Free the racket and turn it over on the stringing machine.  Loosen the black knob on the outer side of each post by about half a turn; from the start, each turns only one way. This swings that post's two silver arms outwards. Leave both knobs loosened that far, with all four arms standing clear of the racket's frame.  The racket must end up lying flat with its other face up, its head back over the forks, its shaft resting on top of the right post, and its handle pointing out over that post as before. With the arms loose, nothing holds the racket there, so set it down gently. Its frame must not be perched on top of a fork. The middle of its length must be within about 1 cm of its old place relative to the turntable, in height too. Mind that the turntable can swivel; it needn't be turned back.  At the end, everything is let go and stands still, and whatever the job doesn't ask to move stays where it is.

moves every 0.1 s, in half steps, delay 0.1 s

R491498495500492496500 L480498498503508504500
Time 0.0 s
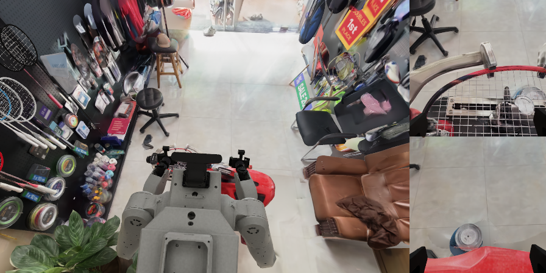C559 R563807393506560579600501491089e578797245 L442807399506561579600498494089e406796254

R481494492501484489500 L463494496506516506500
R472490489502474483500 L433492493509526514500
R468488487503470481500e613456509 L416494491509530516500e326400497
R481494490502480488500e595460510 L446498491505524512500e363416501
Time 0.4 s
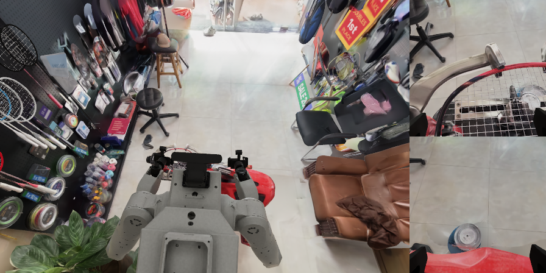C559 R559806392501560580600494503089e586794246 L436806398513558580599501483089e394790253

R479494489501476485500e598456517 L437496491507530513500e357398500
R471492487504470480500 L424494489510536515500e360386499
R466490486505466478500 L411496488513542518500e360370497
R465490488504466480500 L411500484514546521500e372366497
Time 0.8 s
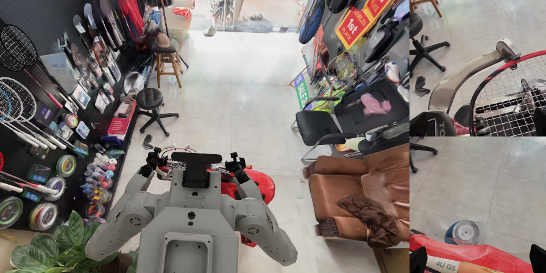C559 R553807388493560579596484521089e604785248 L427805397522555580595508469089e374776253

R466488491504466480500e592446548 L415504481513548523500e390372497
R467488494505466478500e589444555 L416504482513548523500e411386500
R465490493506464476500e584442559 L424508481511546522500e436410500
R467488494508464477500 L435514481508540518500
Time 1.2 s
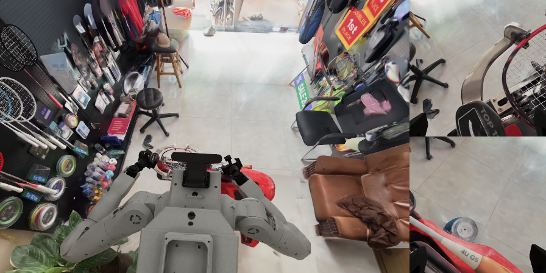C559 R545808384483562577586472542089e618776255 L412804396538552577580522445089e358758252

R469490495507466479500 L448514483508534515500
R469492495506466481500 L455514482509534514500e494488494
R464496494506466481500 L456512485509534514500e507506492
R466494495506468481500 L454506493511530513500
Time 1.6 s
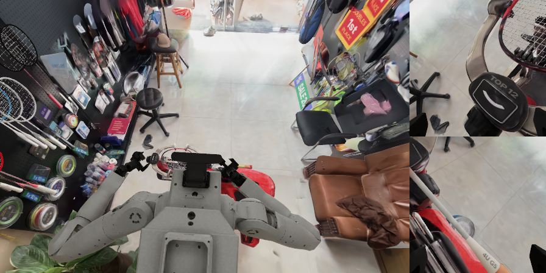C559 R539809381474563573572462559089e628769263 L403807392550553568562532429089e352749252

R467494498506468481500 L460506494511532513500
R465496497506466481500e525474559 L464508492510534515500e503512511
R467498498507466479500e520478559 L465508493510534515500e510524510
R467500498507466479500 L467504498515530510500
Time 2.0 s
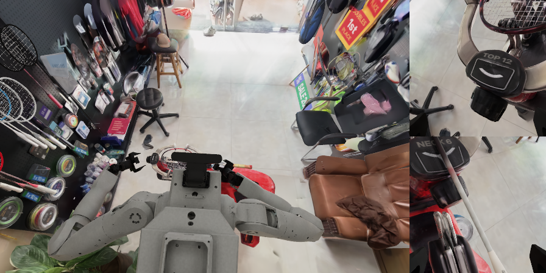C559 R530810377464567566548453574089e633764273 L393810389561555557537544418089e351749255

R467500502508468481500 L472510494512532511500
R468502501507470483500 L473514490510534515500e498508521
R481498506505480487500 L487506495507522508500e509522512
R483496507505484491500 L493498505509516505500
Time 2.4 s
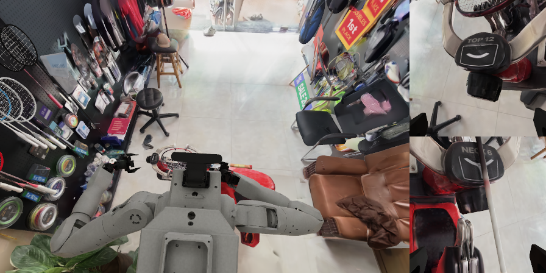C559 R523813374460571558525447581089e634762281 L387813387568557546514552416089e351751258

R481502501505484491500 L495504497507516504500
R481502501505482491500 L494510490503518506500e504512509
R482502499502484492500 L491504495504514505500e507516508
R489496508505492496500 L498496504506508501500
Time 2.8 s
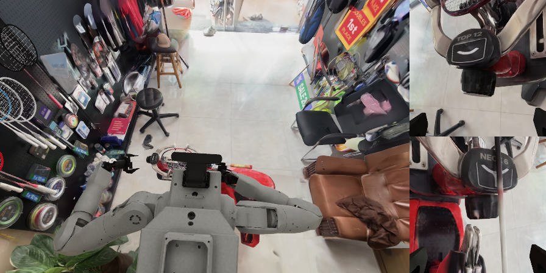C559 R521815373459573555512445583089e635762285 L386815386570558541504554416089e352754259

R487496507505492496500 L500498500506508501500
R485502499503490495500 L499504497504512505500
R484502500503488495500 L500506496504512505500
R486498504505490496500 L499504497503510504500e505510507
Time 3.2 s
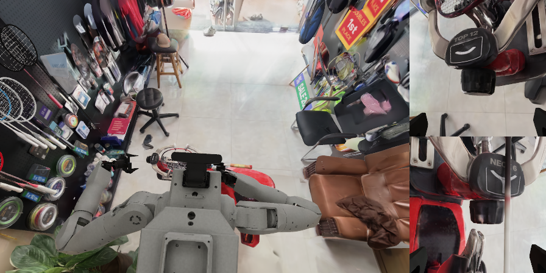C559 R519816372458574553505444583089e634762288 L385816386572558538498557418089e353755260

R490496506502494496500 L500496500504508502500e506510506
R493494505 L502494505
R496494507e495508497 L504496502
R497496505e497506494
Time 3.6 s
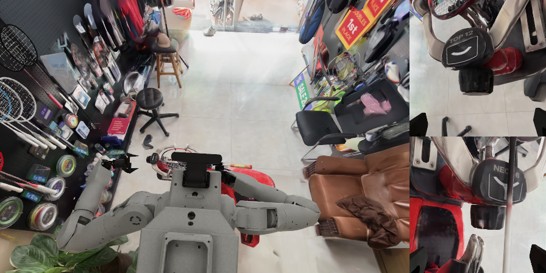C559 R517816372458575552502444583089e634762290 L385815386572559536493557418089e353756262

R496498503
R496504495 L503496499
R497502496
hold
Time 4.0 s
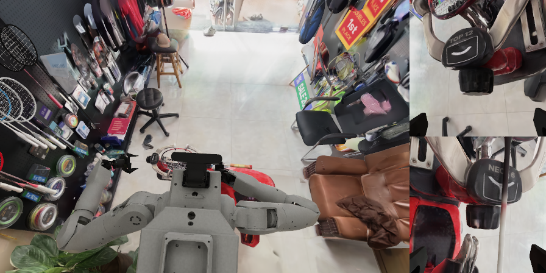C559 R517815373458574552501443582089e633763290 L385815386572559536493558419089e353756262

hold
hold
hold
hold
R500500500502498501482 L508520511512498499490
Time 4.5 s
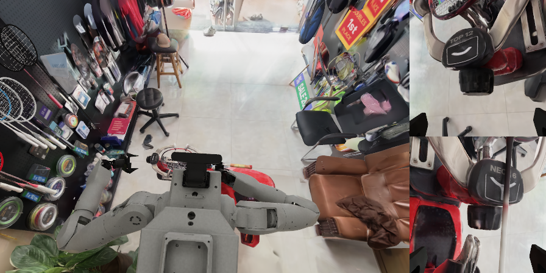C559 R517815373458574552501443582089e633763289 L385815386572559536493558419089e354757262

R500500500502498501482 L515538522523498499490
R501502498500500500491 L527554526530496498494
L531556531534496496500
L533548536539494496500
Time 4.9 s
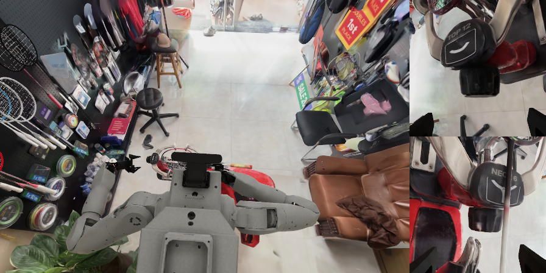C559 R517815372457574552500443582070e633763289 L387822390572553545493570429079e361767261

L535546540539494496500e570572509
L542542541540494497500e564560512
L544546533537498499500
L533528532525498500500
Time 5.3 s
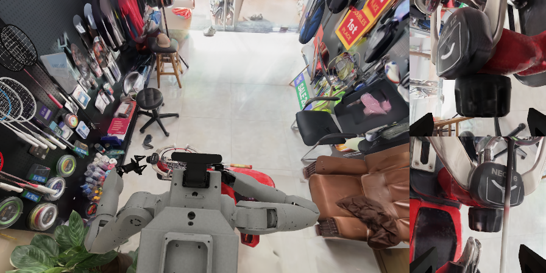C559 R517815372457574552501443582070e633763289 L394832396571538559495587450079e374780261

L530516532514496496500e506510522
Re496508491 L517508518505498498468e479488514
Re496508491 L493504508500502504468
L482496504500500504481
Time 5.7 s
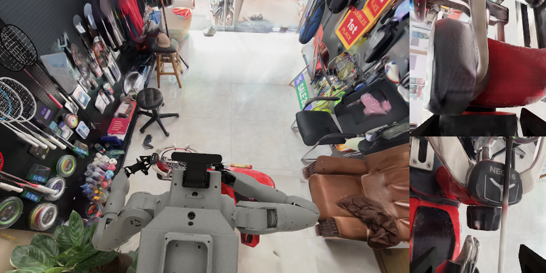C559 R517815373458573553501442581070e633763289 L402835400571530564499591459062e379784264

L487498502500500504490
L487500502500500504490
L489498503501500503490
L489498503489500503490
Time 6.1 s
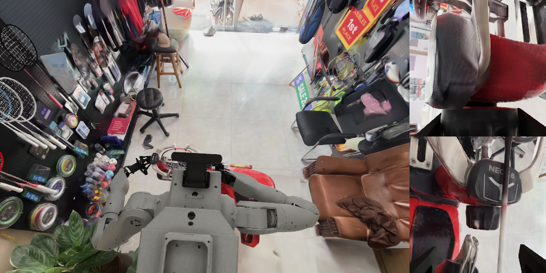C559 R517815373458574553501442581070e633764288 L401835401571530564498591459058e378784264

L489502503478500506490
R502494505493500501500 L490500506468504508490e410430531
R503490511487502500500 L492498511464504508490e399416548
R506484522483504498500 L490500515456506510490e399412566
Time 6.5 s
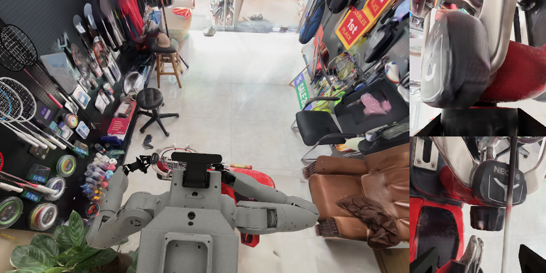C559 R517816372457576549500446584070e632764289 L401835401572539558497585447058e371779267

R505478532481506497500 L489500517450508512490e411416581
R505478537480506496500 L490500522448510513490e428428591
R503482536479506498500 L489500524449512514490e446442596
R501490532479506498500e477518538 L490498527454512514490e468462592
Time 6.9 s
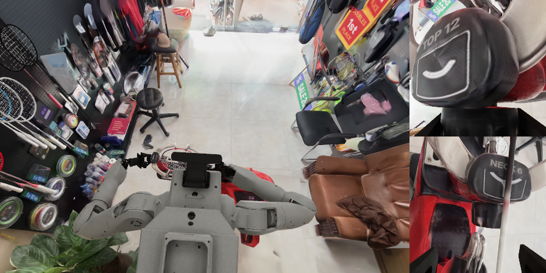C559 R518815374460584536502461592070e630765295 L402835403572555541491566426058e359767278

R501494532479506498500e476518537 L490496527458512514490e486478585
R496502525479506498500 L491496525458510514490e496490582
R496504525479506498500 L492498523457510513490e505496580
R495510522477506497500 L492498519454508514490e512502579
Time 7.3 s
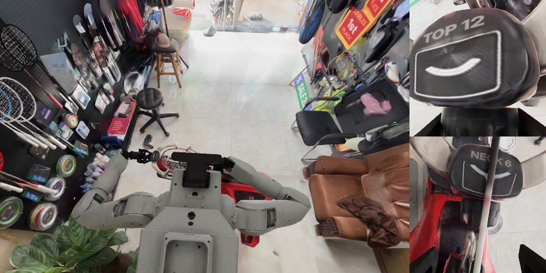C559 R518815378463590523505477597070e626768302 L402835406571567520483545412058e356764292

R495512522477504497500 L492498514451508515490e518506580
R493514521479504498500 L492498511451504515490e523508576
R493516521479506498500 L491496509451504515490e523506571
R493520517477506497500 L491496504454502514490e522504569
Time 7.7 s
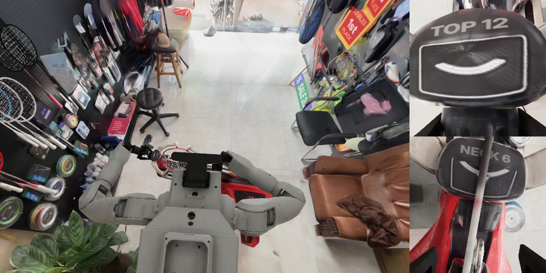C559 R517819380465593508507495600070e622770309 L402835407567574498477517404058e359765305

R491524513477506497500 L491496504456502515490
R490524515477506497500e462524525 L491496504459502512490
R490526515477506497500 L491496504462500511490
R484530512485506499500 L492496502469500511490e509482555
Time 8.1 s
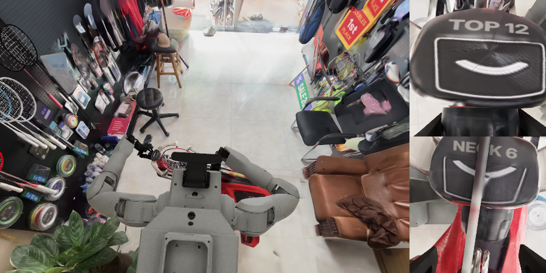C559 R516824381467594492510512599070e616773315 L402835407561575474477486404058e363766317

R476544485486502501500 L492496502475502509490e499474547
R482538479488500501500 L488496501480502507490
R496522498494502499500 L487494502485502508490
R501510507 L492498498488502505490
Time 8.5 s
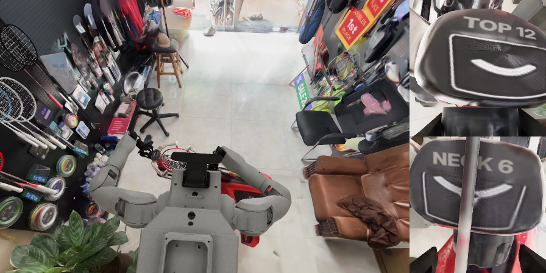C559 R513830381468593485511520597070e608780314 L402835407558572462477469408058e365763325

R499510506 L491500495488500505490e492474523
R496510503 L490500497488500505490e488468526
R493512501 L486498497487502507490
R494516499e480520487 L488496498488502505490
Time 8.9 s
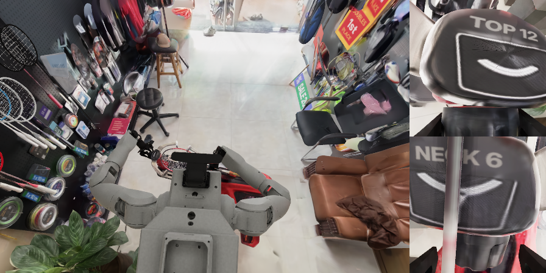C559 R513832381468593484513521597070e607781314 L402835407556570457478462410058e365760329

R496514498e481520485 L490498497491502504490
R495510493497500501477 L491500495494502503517e493482512
R497502496497500501477 L491500495496502503517e491482509
R503502504501500498488 L489498499499500502514
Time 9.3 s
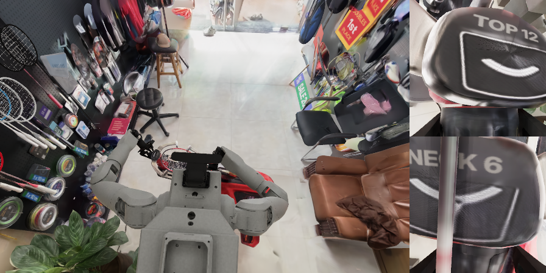C559 R512834381468593484513521597058e605783312 L402835406554569452478457413066e366760332

R503500504501500498492 L494494506
R503500504500502500492
R502502501500500500492
hold
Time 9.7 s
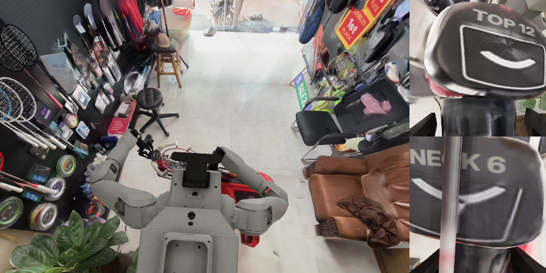C559 R512834381468593484512521597057e605783312 L401834407554569453478457412074e365758332

R503500504
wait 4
R500506500511500497490 L502504501507500499500
R501510498523500495490 L501508503515502497500
R498506499536502492490 L498506499524502493500
R499506497540502490490 L499502497532500492500e458470464
R498506495542500489490e494524435 L497500494534500491500e452464458
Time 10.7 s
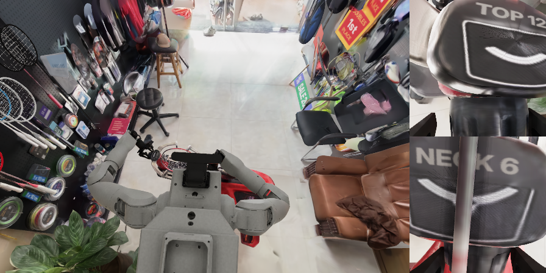C559 R512834382471596499512505599056e606784307 L401836408557573462477470407074e362757329

R498506495542502489490e489528428 L489498494533502493500
R495510488541502491490 L493494501536500492500
R495510488539502491490 L499500497534500491500
R496508491539502491490 L500502496534500491500
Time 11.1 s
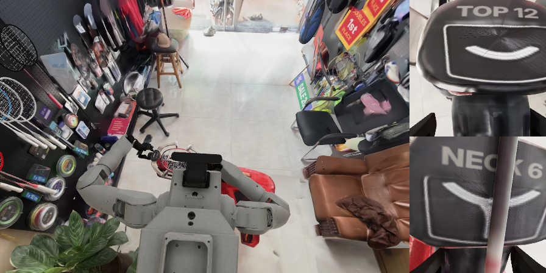C559 R512834382478594527511475596056e605788296 L401836409562577481476496403075e354751321

R498508492540502490490e473526415 L497502496534502491500
R498510492534502491490e464530410 L500500496536500492500
R492514485529502493490e460528410 L502502496534500491500
R492514485517502498516 L499500497534500491500
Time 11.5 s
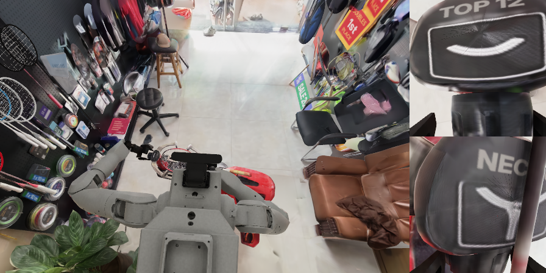C559 R512834382485585551508450586056e603791284 L401836409566575501477522405075e349747313

R494512485502502501516 L499500497534500491500
R498510487484500505512e471514482 L502498496536500492500
R498500495476500507500e465518493 L502500496534502491500
R494500494465502510500 L501502494533502493500
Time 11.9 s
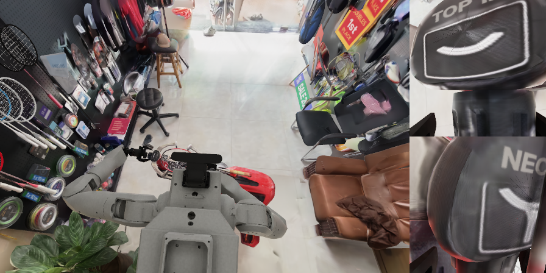C559 R513835382485585551509450586070e599794279 L401836410571567521480547414075e346744307

R488496496462500511500 L501502494534500491500
R493494501459498512500e468514537 L500504491533502490500
R497490510462500511500e459518534 L500506491532502492500
R490488510464502512500 L503506495533500493500
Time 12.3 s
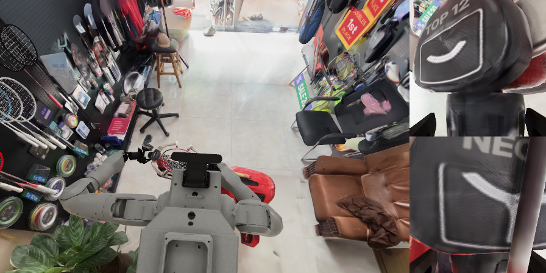C559 R513836380479594526512476596071e594796284 L401835411575555536483569430075e345744302

R491492504462500511500 L501504494533500493500
R495486513464500512500 L500508491532502492500
R498488512462500511500e483500557 L504508493533502490500
R498490512467500510500e486498551 L506510494527500492500
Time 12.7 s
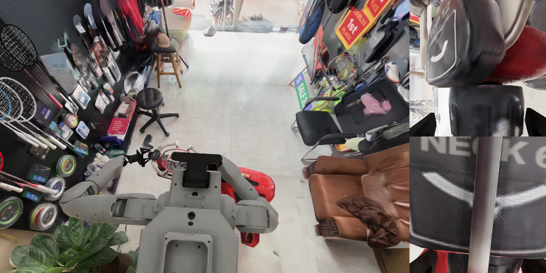C559 R512837379473596498513505599071e590797292 L400834411578540548487586450075e346746299

R494488515473500508500 L507510495519500494500
R498488512486500504477 L505506498508500498473
R500488513499502502477 L503502504503500499473
R495490504501500503489 L501498503502500501484
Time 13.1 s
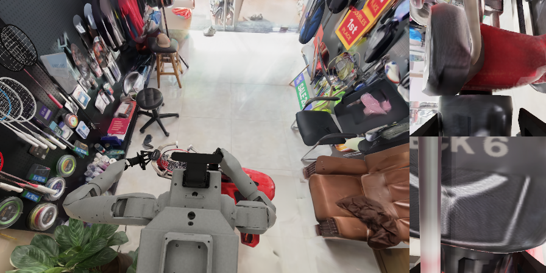C559 R513837380469593482513522597058e588796299 L401835409580531551490591460061e347750297

R494492506504500502493 L499502502501500503491
R493492505504500502493 L499502502501500503491
R494492503504500502493 L501502503501500503491
R494492503514500499490 L501502503494500503490
R494490503525500495490 L499502502485500506490
R493488505537500495490e516500463 L499506497475500509490
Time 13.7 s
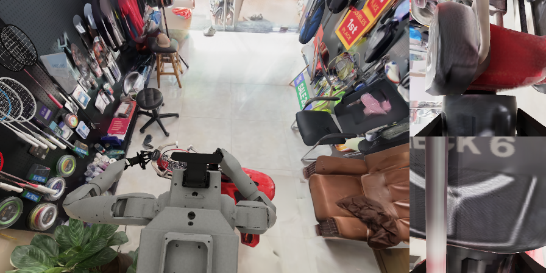C559 R513837380470594486513519597056e589796298 L401835410580533551490590457058e347749297

R491488504542500493490e511504451 L497504501467500510490
R494490503545500493490 L498504499464500512490
R489488499545500493490 L497504501465500510490e489472524
R491488500545500493490 L497504501467498511490
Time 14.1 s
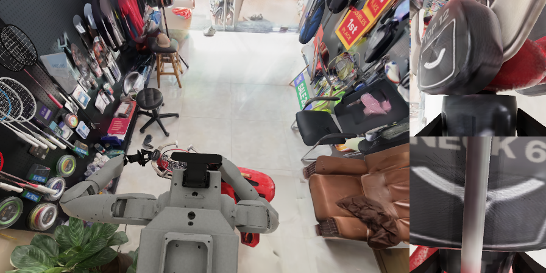C559 R513837381477597511513492599056e590797288 L401835409578548541485577438058e345745300

R494490499543500492490e469516415 L497502501464500512490
R492490498542498493490e459516407 L497500505465498510490
R486494492542498493490e458514405 L499502502465498510490
R485494490537498495490 L497504501465500510490
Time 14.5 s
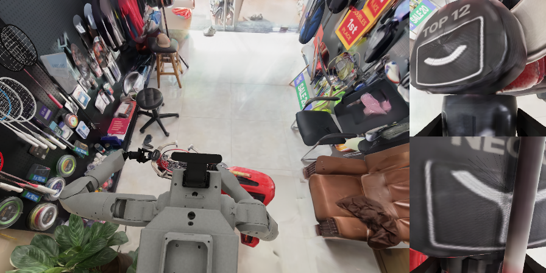C559 R513837381484591539511462592056e587799275 L401835409574562527480557420058e345743304

R488494489530498496490 L499504502465500510490
R491496491514500499516e471504453 L500506500465500510490
R493494496506500501516e464508462 L499504502467500511490
R486494492487500507512 L499504502465500510490
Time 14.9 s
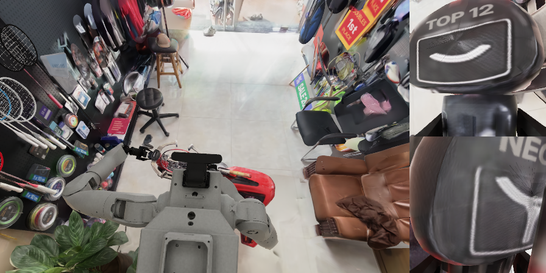C559 R513836381487583555508446584064e584799265 L401835408569572509477534409058e347744310

R493494496477500508500 L498504499465500510490
R501492503467500510500 L499506497465500510490
R500492504462500511500e472514548 L502502501466500509490
R501494507460500510500e465514552 L503504499464500508490
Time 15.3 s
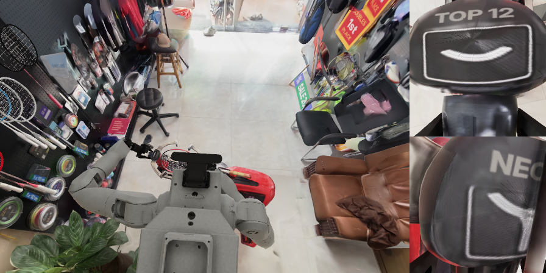C559 R512836380482590540510462592071e580801268 L401835408564577491475509403058e351748317

R493492510462502511500 L502502501464500508490
R490488510464500512500 L503502499466500509490
R495484513463500514500 L503502499466500509490
R498488512464500512500 L505504498464500508490
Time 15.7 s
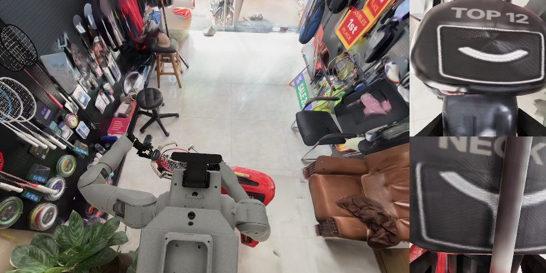C559 R513837379476596513512490599071e576803278 L400835408559576471476483405058e357752325

R498490512462502511500 L504502500464500508490
R499490515467502510500 L502502501471500507490
R499488515473500508500e528484570 L504502500479500505490
R499488511486500504477e532486547 L506502501490500501523e508492523
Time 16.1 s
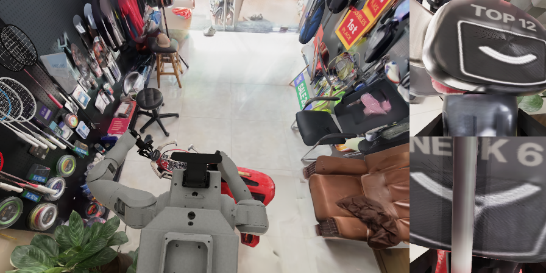C559 R511837379468594487512517598071e575802289 L400835408555570455478460411058e363755333

R510488515498500499477 L504504500497500501523e501488512
R506488506500502500488 L500502500500500500517
R502488501499502502489 L500496504
R502488501499502502489
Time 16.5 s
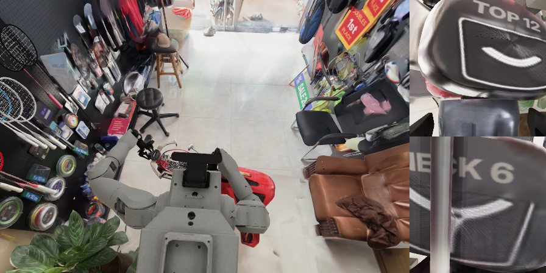C559 R511837381468593484511521597060e578801295 L401836407553569451478456413079e364754335

R502488501
R502490501
R502490501
R502492501
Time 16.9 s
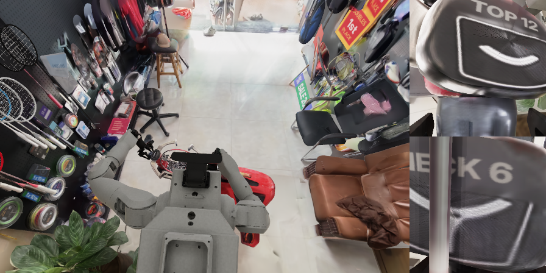C559 R511837380467593483512522597060e578801294 L401836407554569452478456413079e364754335

R502494501
R502494501
R502494501
R502494501
R502494501
R502494501
R502494501513498498490 L492488507500500500511
R502494501523498495490 L482476516500500500511
R501490503536500492490 L471458525502500496506
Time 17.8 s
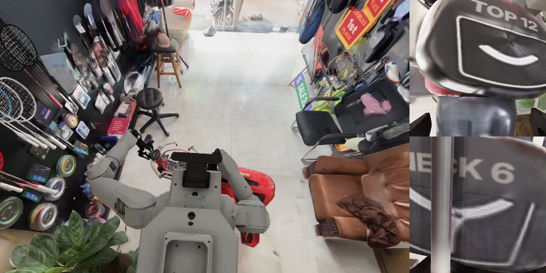C559 R511837380468594487512518598060e578801293 L400835407554569452478456413085e364754335

R499494497539500491490e527496453 L465440536507498492500
R500494496523498495490e523496469 L474454527506498494500e484464512
R503494495524498493490 L479456518509494484500e477462501
R504494497533500493490 L479448518513492475500
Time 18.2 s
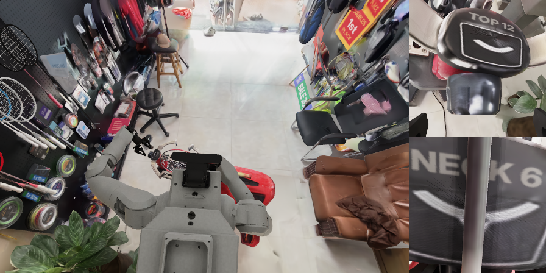C559 R511837380474596507513497599060e581801284 L396826412558567454477460411088e362750336

R501490498544498490490 L483434518517488468500
R500492496541498491490 L482438504516488470500
R499496493540498490490e479502418 L495444488514488469500
R499496493541498491490e472502412 L508444481513490468500
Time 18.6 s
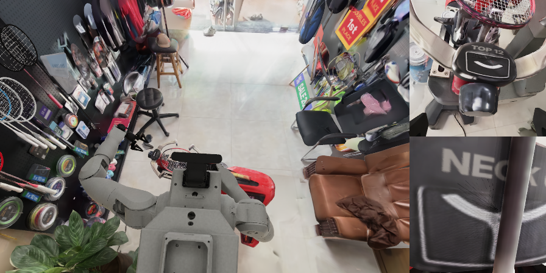C559 R511837381480593532513470595060e581801273 L393813416576557468478476405088e356745332

R499494493537498490490 L522444471512492470500e459466453
R498496492529500493490 L529444468513492471500e459458450
R499498493517498493490e486498458 L515462472509496484500
R500498496509498496514e481500472 L516458479509494487500
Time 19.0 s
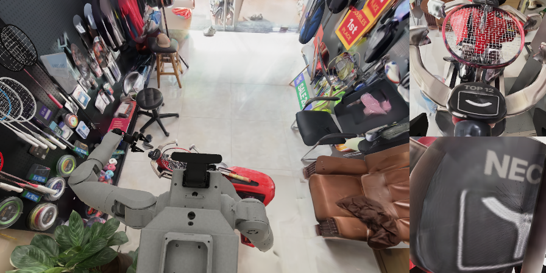C559 R511836380484585551511450586060e578801262 L399803411588541477480488403088e350740323

R501496498505498498512 L527460476509496484500
R497494501504498500510 L532462470507498483500
R495502497492498502500 L522478471503498490500
R493504496482498504500e482508516 L518484476504498493500
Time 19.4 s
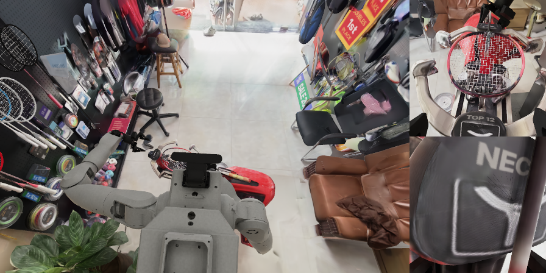C559 R512835381485583553510448585070e576801259 L403794408593533483483496401088e346735318

R496502503484498505500e479508518 L514486483504498493500
R496496512477500508500 L507492490
R493496508467500510500 L502498496
R496492516465500510500
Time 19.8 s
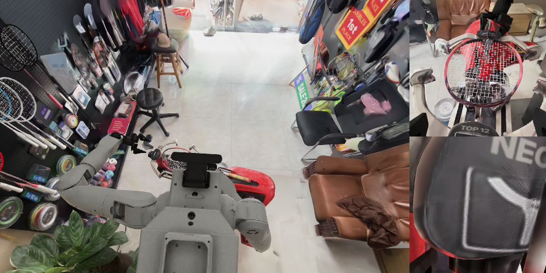C559 R512837378482591538510463593071e574802263 L405793405594531485485498401088e344733315

R497492519465500510500
R498494517465500510500
R498492520466500509500
R498494520466502509500
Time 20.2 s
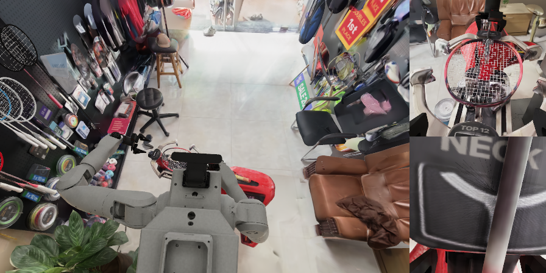C559 R512837378475596511512491599071e573803276 L405793405594531485485499401088e344733315

R497494519465502510500
R498494520470502509500e521490575
R498496517473500508500e547480578
R506496515486498501477
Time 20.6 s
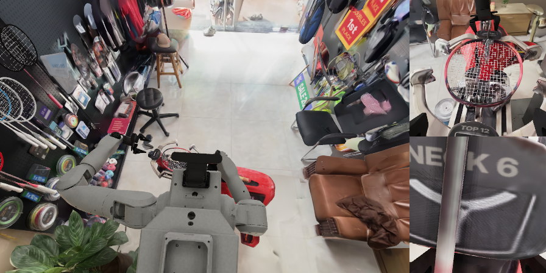C559 R510836379467594487513518598071e573803288 L405793405594531485485499401088e344733315

R516500518497500496477
R508502511504502497488
R504502505504500497490
R502502505503500499490
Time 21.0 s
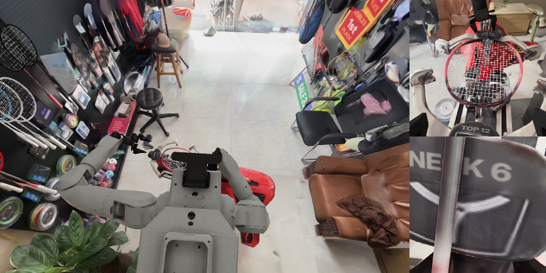C559 R511835379466592481511524597059e577801293 L405793405594531485485499401088e344733315

R502502508503500499490
R502502505514502496490
R503502504524502493490
R502498505537502490490e525498461
R496498495539500491490e527496451 Le497490505
R500498496539502491490 Le497490505
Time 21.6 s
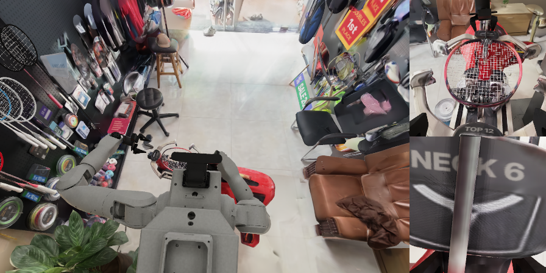C559 R511835381472596500512504599058e579801289 L405793405594530485485498401088e344733315

R501502489537500490490 L499496502
R499502490539500491490 L498488508
R494502490539500491490e482504415
R495502488539500491490e475504411 L500508496
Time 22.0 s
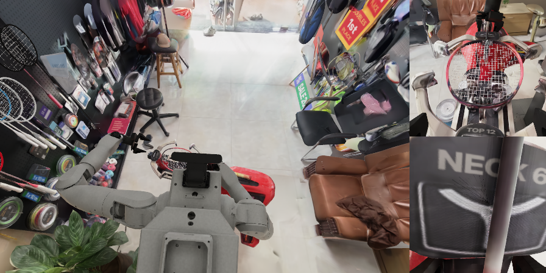C559 R511835382479594527511475596058e581801277 L405792406594531485484499401088e344732315

R498504487537500490490 L501504498
R493504487532500495490
R493506487527500496490
R495504488514500499522e486498458
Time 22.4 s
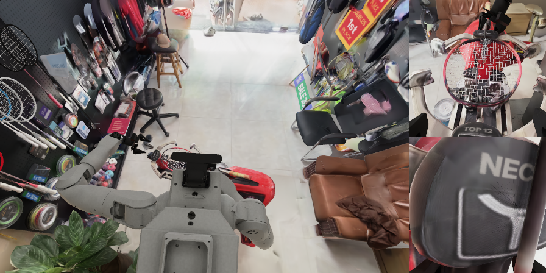C559 R511835382485585551509450586057e578801264 L405793405594531485484498401088e343732315

R495506488503498499522e486500476
R495504493497498501516
R489504492
R491506491
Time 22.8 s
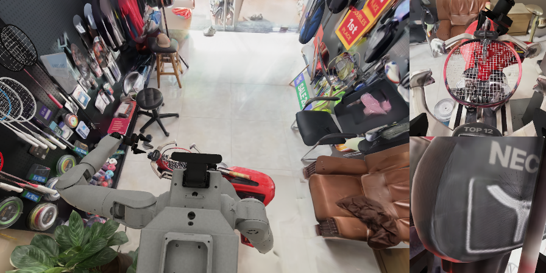C559 R512835382487582556509445583077e577801260 L405793405594531485484498401088e343732315

R491504491
R493504492
R497504494
R497502496
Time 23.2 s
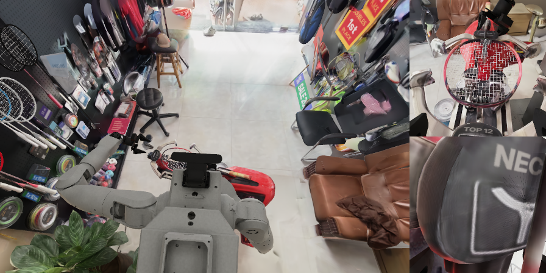C559 R512835381486582555509445583077e577801259 L405793405594530485484499401088e343732315

hold
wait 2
R501496498490500501500
R502492496481500506500
R504472500473502508500
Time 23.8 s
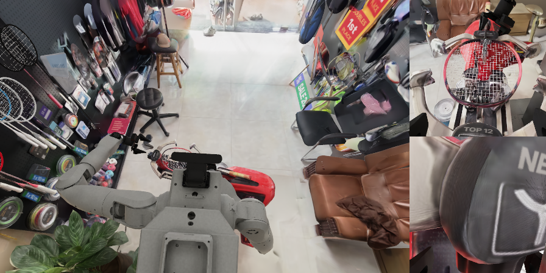C559 R512836379485585550508450586078e577801260 L406793405594530485484498401088e343732315

R507458499467502510500e488510551
R516430504467502511500e495508563
R521406507468500512500
R533402515471500516500
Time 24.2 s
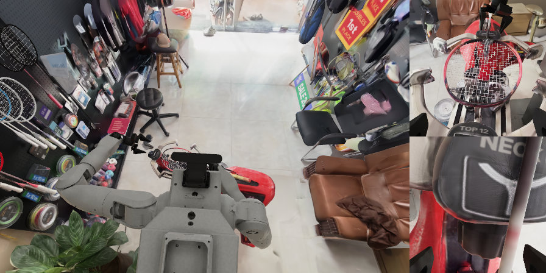C559 R513829374478594526511476597078e577802268 L406793405594530485484499401088e343732315

R550408529474502515500
R566438529474504515500
R569460524474504518500e597462564
R552482517485504510500e594460544
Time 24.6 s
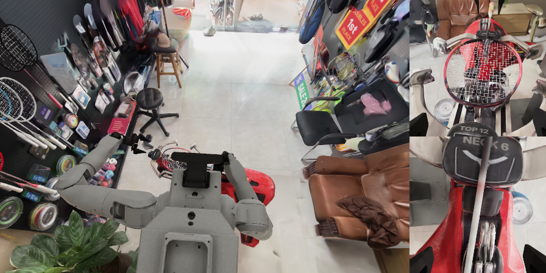C559 R521814376465594505513499599078e583800281 L406793405594530485484499401088e343732315

R569490515481506510500e590460531
R580494516476506514500
R564500516484506509500
R559502509485506510482e556468505
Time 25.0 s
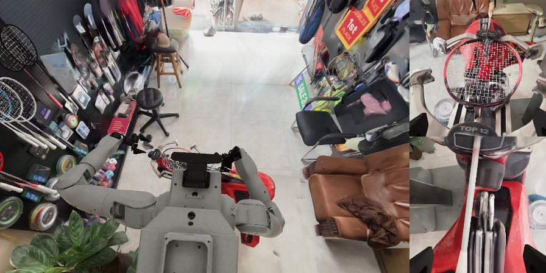C559 R534813377456590493516516597078e598794285 L406793405594530485484499401088e343732315

R558502497479506518482e564462500
R567504502483506511491
R579510509485510508500
R567510493478508515500e552464492
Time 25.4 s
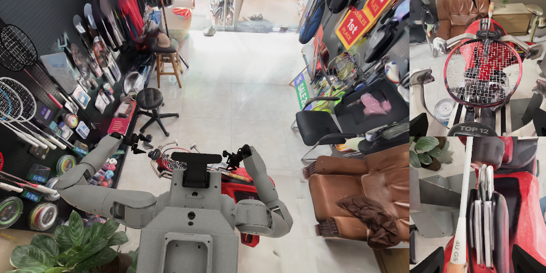C559 R544813378447583484517529594059e607788285 L406793405594530485484499401088e343732315

R547512489481506515500e557460495
R568520484479508509500
R580516487475512512500
R558512490480510512500e545462493
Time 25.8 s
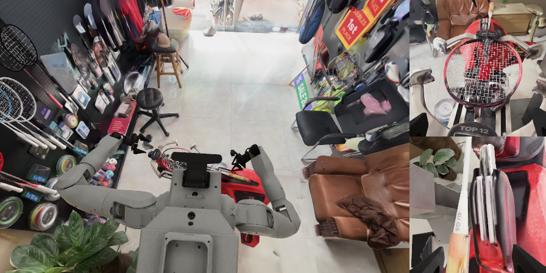C559 R554814376437574476518543588059e614783284 L406793405594530485484499401088e343732315

R552516485479508514500e553456495
R561510481475508512500
R561506497483510507500
R547508493485508508500e538464502
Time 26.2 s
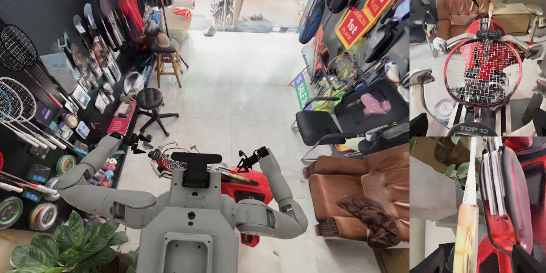C559 R564816373428562470517558579059e621777282 L406793405594530485484499401088e343732315

R533508486481506510500e541458504
R538510489480506507500
R538502505490506501500
R526492507490506506500e529468513
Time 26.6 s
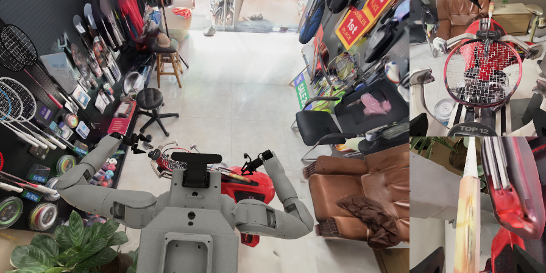C559 R570820368423553465516570570059e626772282 L406793405594530485484499401088e343732315

R518494505489506508500e532462517
R528500506489506503500
R531498510490506501500
R519494508491504504500e522472519
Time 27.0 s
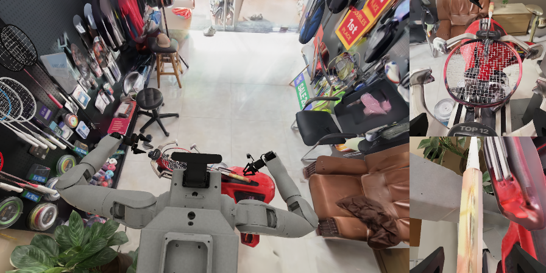C559 R573820367419546463514576563059e630768283 L406793405594530485484499401088e343732315

R514496508487504507500e523468524
R521498511484506505500
R524494520493506501500
R510492515e507490513
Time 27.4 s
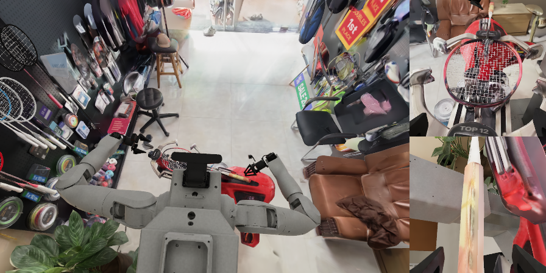C559 R575821366416538461512583555059e632765286 L406793405594530485484499401088e343732315

R501492510e506490510
R504492509
R503494511
R503494511
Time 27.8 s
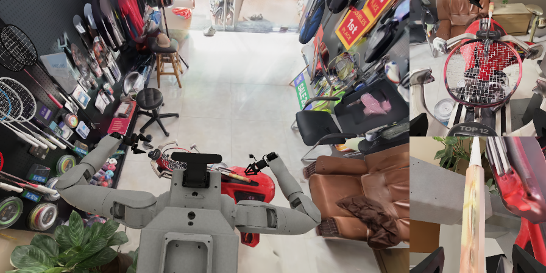C559 R575820367415536461511584554059e633764287 L406793405594530485484499401088e343732315

R502496508
R503498504
hold
hold
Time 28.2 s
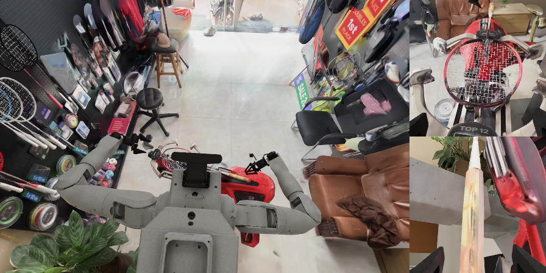C559 R575819368415537462512583555059e633764287 L406793405594530485484499401088e343732315

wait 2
R484506491486500504500
R471512482474500506500
R461514479467500510500
R467508485471500507500
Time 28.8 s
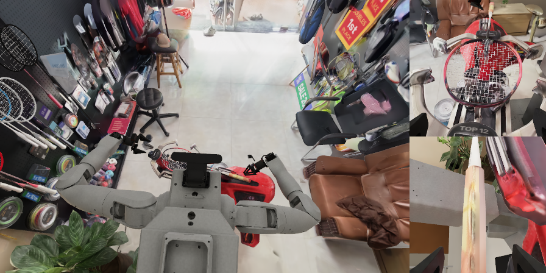C559 R572822365414530458510589544059e633763289 L406793405594530485484499401088e343732315

R480498498479502505500
R489496503484502505500
R490496501484502505500
R488500498485500503500
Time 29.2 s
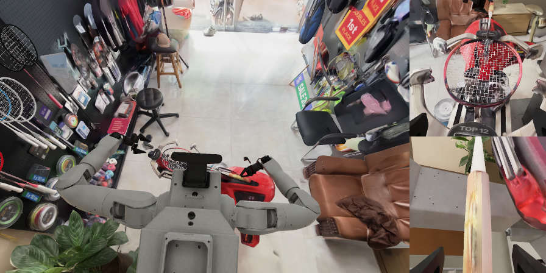C559 R566823362413519454505595530059e634761294 L406793405594530485484499401088e343732315

R488498501487500502500
R490498501489500503500
R492496502489502503500
R493496501487502502500
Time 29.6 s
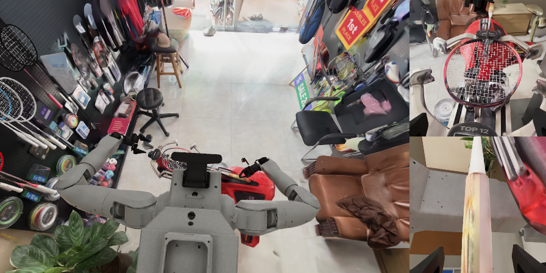C559 R563824361413512453503598520059e634759298 L406793405594530485484499401088e343732315

R492498498487500502500e505484523
R495498502495500502460
R501492512502500501460
R503492511502502501460
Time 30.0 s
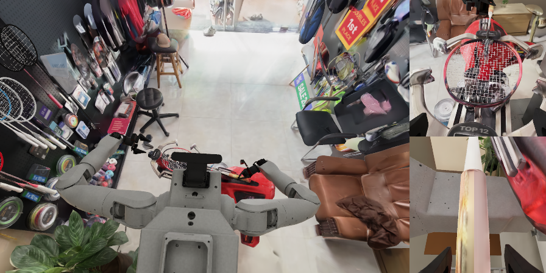C559 R562824359413507452501599512035e635758301 L406793405594530485484499401088e343732315

R503498504500500500475
R500500500500500500479
R500500500500500500479
R500500500500500500479
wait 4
R500488500
R500476500501500503490
R502462501504500505490
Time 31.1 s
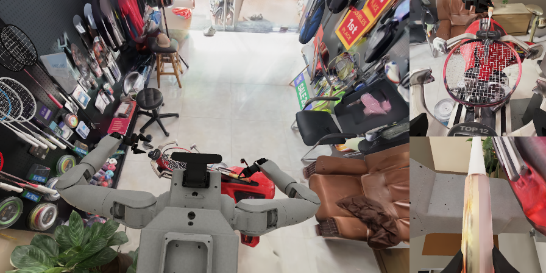C559 R562823360413509452502599514022e635756301 L406793405594530485484499401088e343732315

R499452502506500506490e524456506
R499454502513502505490e528450506
R502460508524502502490e529450502
R502464508533502498490
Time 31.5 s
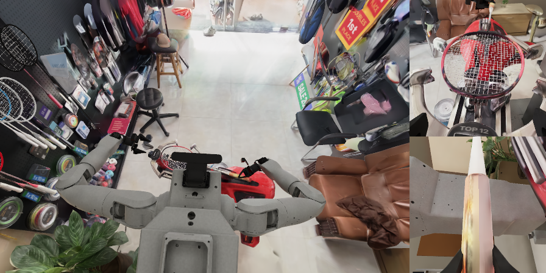C559 R562818359412511453502598519022e639751301 L406793405594530485484499401088e343732315

R501468510538502498490
R498474499538502498490
R497480494538502498490
R497484489537502495490
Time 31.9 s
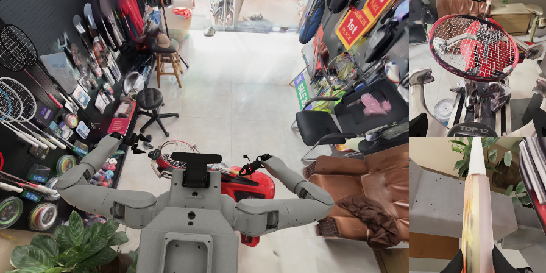C559 R562813363412527460506589546022e644743297 L406793405594530485484499401088e343732315

R496488486536502497490
R498486487536504497490
R497486489536504497490
R498488487534504496490
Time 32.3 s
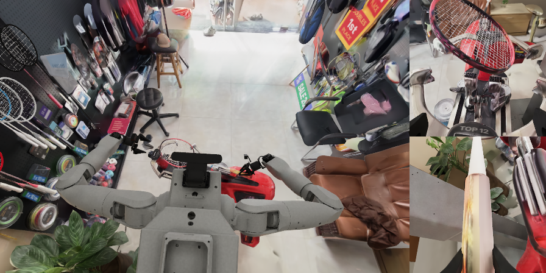C559 R562811363413541472512572568022e647736292 L406793405594530485484499401088e343732315

R497488489534504496490
R495490488535504494490
R495490488537504495490
R496490486537504495490
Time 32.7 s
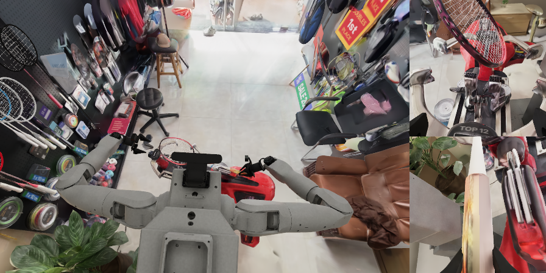C559 R561809363415551488518551584022e651728286 L406793405594530485484499401088e343732315

R496492486535504494490
R498494487534504491490
R495494488536506492490
R494494485535506494490
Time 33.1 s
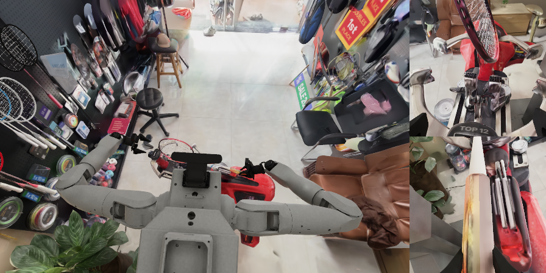C559 R561807364418557506524524594022e653719280 L406793405594530485484499401088e343732315

R494496485533504493490
R495500484533504493490
R493498487536506492490
R494498485534506491490
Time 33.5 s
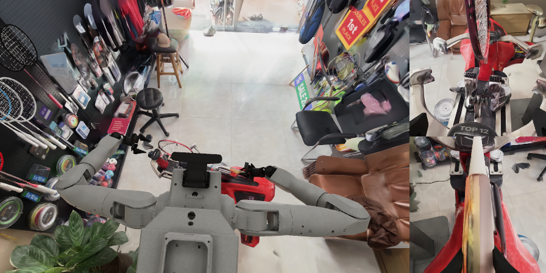C559 R561806364423558525529497596022e654713276 L406793405594530485484499401088e343732315

R494500485534506491490
R493500487533506493490
R493502487533506493490
R493502487534504491490
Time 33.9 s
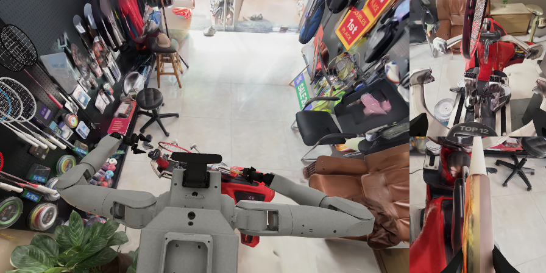C559 R561806364429555544532469590021e654709273 L406793405594530485484499401088e343732315

R491504486534504491490
R491504486534506491490
R492506489532506492490
R492508489533506490490
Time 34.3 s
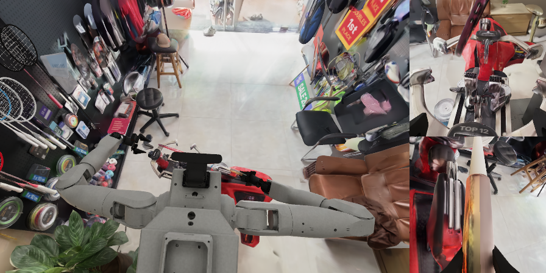C559 R562806364436547561532445577021e654709272 L406793405594530485484499401088e343732315

R491510491533506489490
R491510491534506491490
R492514489533504490490
R494514490533506489490
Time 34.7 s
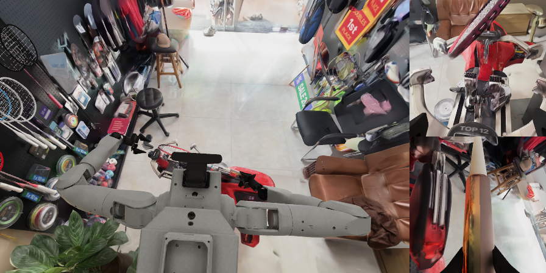C559 R562807364443535574528424559021e654713272 L406793405594530485484499401088e343732315

R494514490533506489490
R493514492535506490490
R491514491533504489490
R493516492533504489490
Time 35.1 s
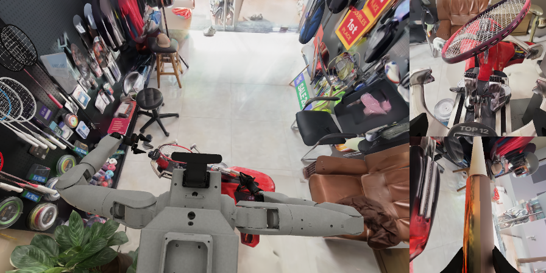C559 R563809364449521583521409536021e652720273 L406793405594530485484499401088e343732315

R493516492533504489490
R493516492533504489490
R494518490533504489490e481560485
R493516492536504488490e478562481
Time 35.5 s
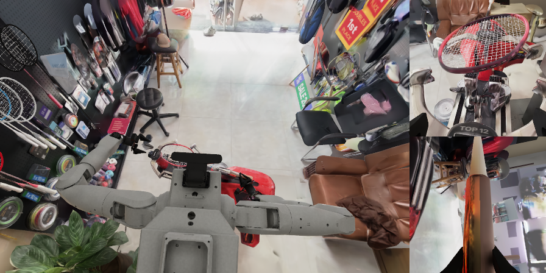C559 R563811364452506588512402513021e650730273 L406793405594530485484499401088e343732315

R496520486540504485490e476566478
R493522483525504491490e481552481
R491528479512502495490
R491510486516500495490
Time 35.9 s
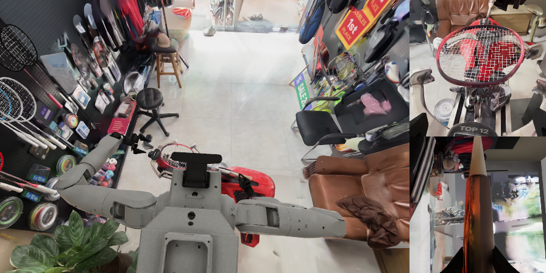C559 R563814364454492588504400493021e647739271 L406793405594530485484499401089e343732315

R498502495515500497490
R500508491507502499490e488520475
R490514476
R489510478
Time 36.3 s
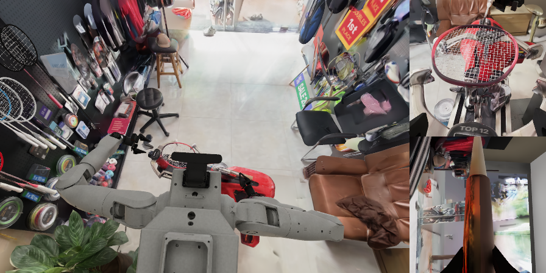C559 R564814365454486588500401485021e645743268 L406793405594530485484499401089e343732315

R494500490
R496496495
R497496496
R496498495
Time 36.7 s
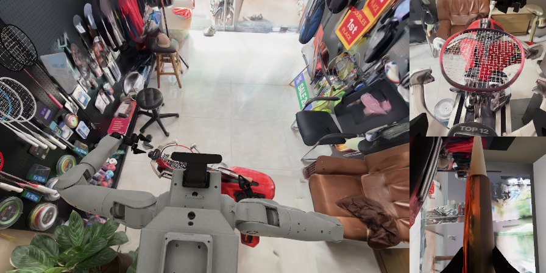C559 R563815363454487588500401486021e645743267 L406793405594530485484499401089e343732315

R497500496
hold
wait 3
R498506499499500497490
R497512501
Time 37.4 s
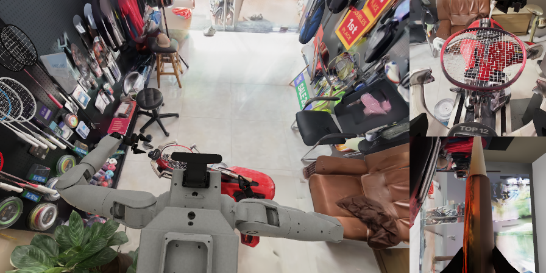C559 R563815362454487588501401486021e644744266 L406793405594530485484499401089e343732315

R499522502
R500526500
R500518500e489518478
R502514501499500497490e488516475
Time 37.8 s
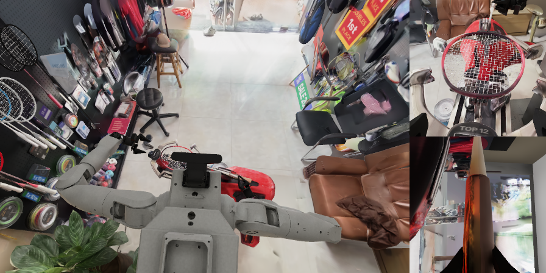C559 R562818363454487588500401485021e643746266 L406793405594530485484499401089e343732315

R500518496
R499526488
R498524492
R499518497e486516479
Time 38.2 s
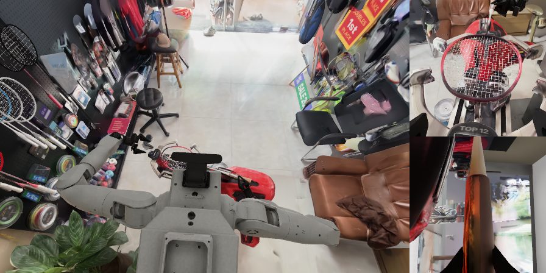C559 R563820363454487588499401485021e642749263 L406793405594530485484499401089e343732315

R498514499e487516475
R500514496496502498490
R499514493
R500508496
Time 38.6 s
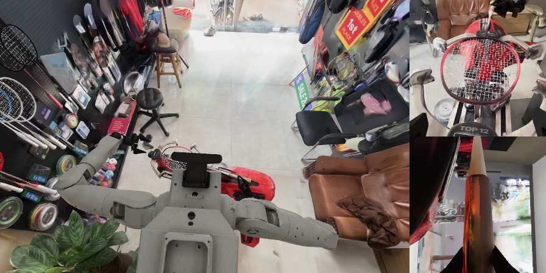C559 R563821363454488588498401485021e640751260 L406793405594530485484499401089e343732315

hold
hold
hold
R501502498500500500535
R500502500500500500535
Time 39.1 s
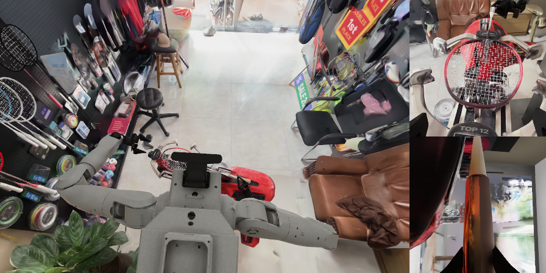C559 R562822363454488588499401486023e640751260 L406793405594530485484499401089e343732315

R502502501498500499531
R502504501498500499510
hold
hold
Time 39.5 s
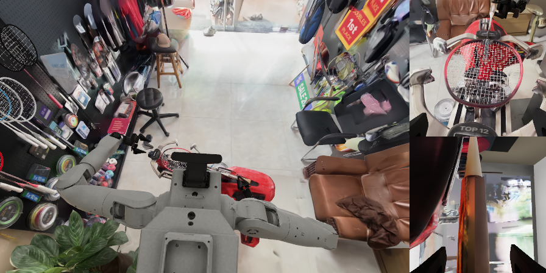C559 R562822363453488588499401486055e640750260 L406793405594530485484499401089e343732315

hold
R506502489
R512502477
R522504455
R530504444e505474457
R523504458e497484455
R521500457e492486443
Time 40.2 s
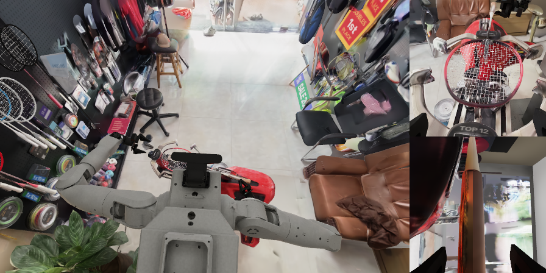C559 R566821357453487588498401485055e641747257 L406793405594530485484499401089e343732315

R515500447
R513502443e488486434
R512504449e488488443
R509500457e490488451
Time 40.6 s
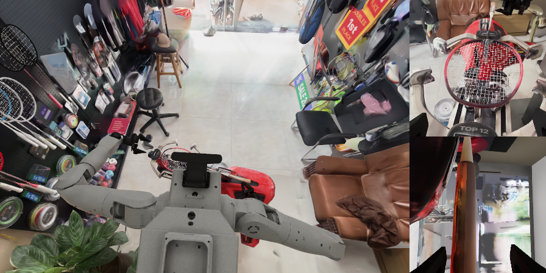C559 R569820352453487588498401485055e640745250 L406793405594530485484499401089e343732315

R508500464
R504502468
R504498480
R505496482
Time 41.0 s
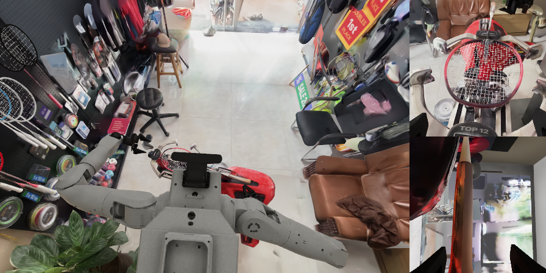C559 R571820347453489588498401486055e639743244 L406793405594530485484499401089e343732315

R504496484
R501498482
R499500486
R498502492
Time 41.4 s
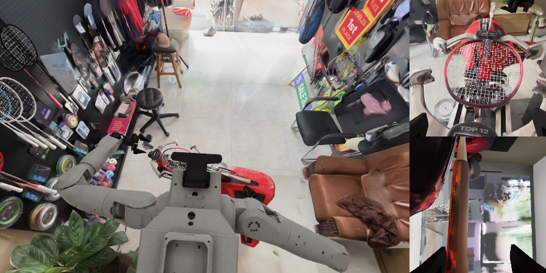C559 R572819345454489588498401486055e639742241 L406793405594530485484499401089e343732315

R497502496
hold
hold
hold
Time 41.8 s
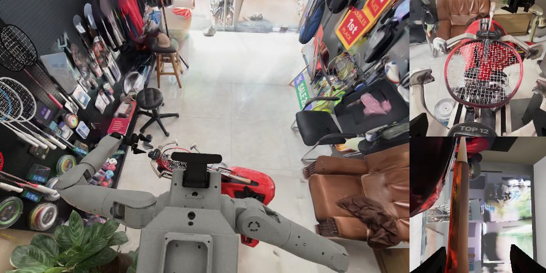C559 R572819344454489588498401486055e638742240 L406793405594530485484499401089e343732315

hold
hold
hold
hold
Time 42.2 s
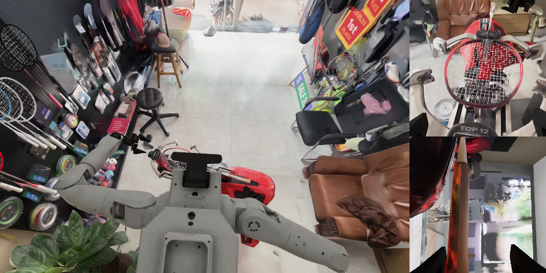C559 R572819344453489588498401486055e638742240 L406793405594530485484499401089e343732315

hold
hold
hold
hold
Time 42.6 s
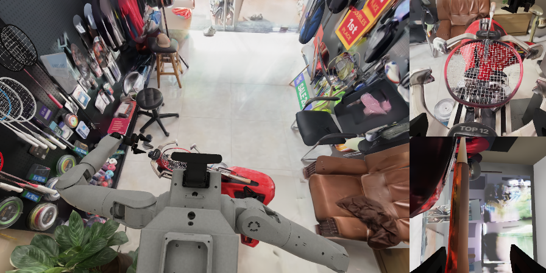C559 R572819344453489588498401486055e638742240 L406793405594530485484499401089e343732315

hold
hold
hold
hold
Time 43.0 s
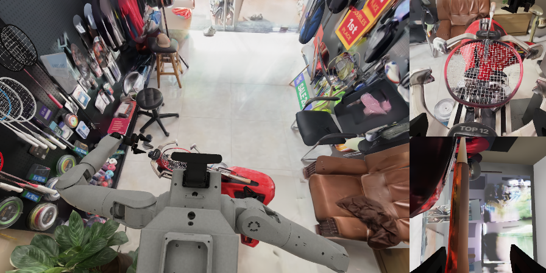C559 R572819344453489588498401486055e638742240 L406793405594530485484499401089e343732315

done
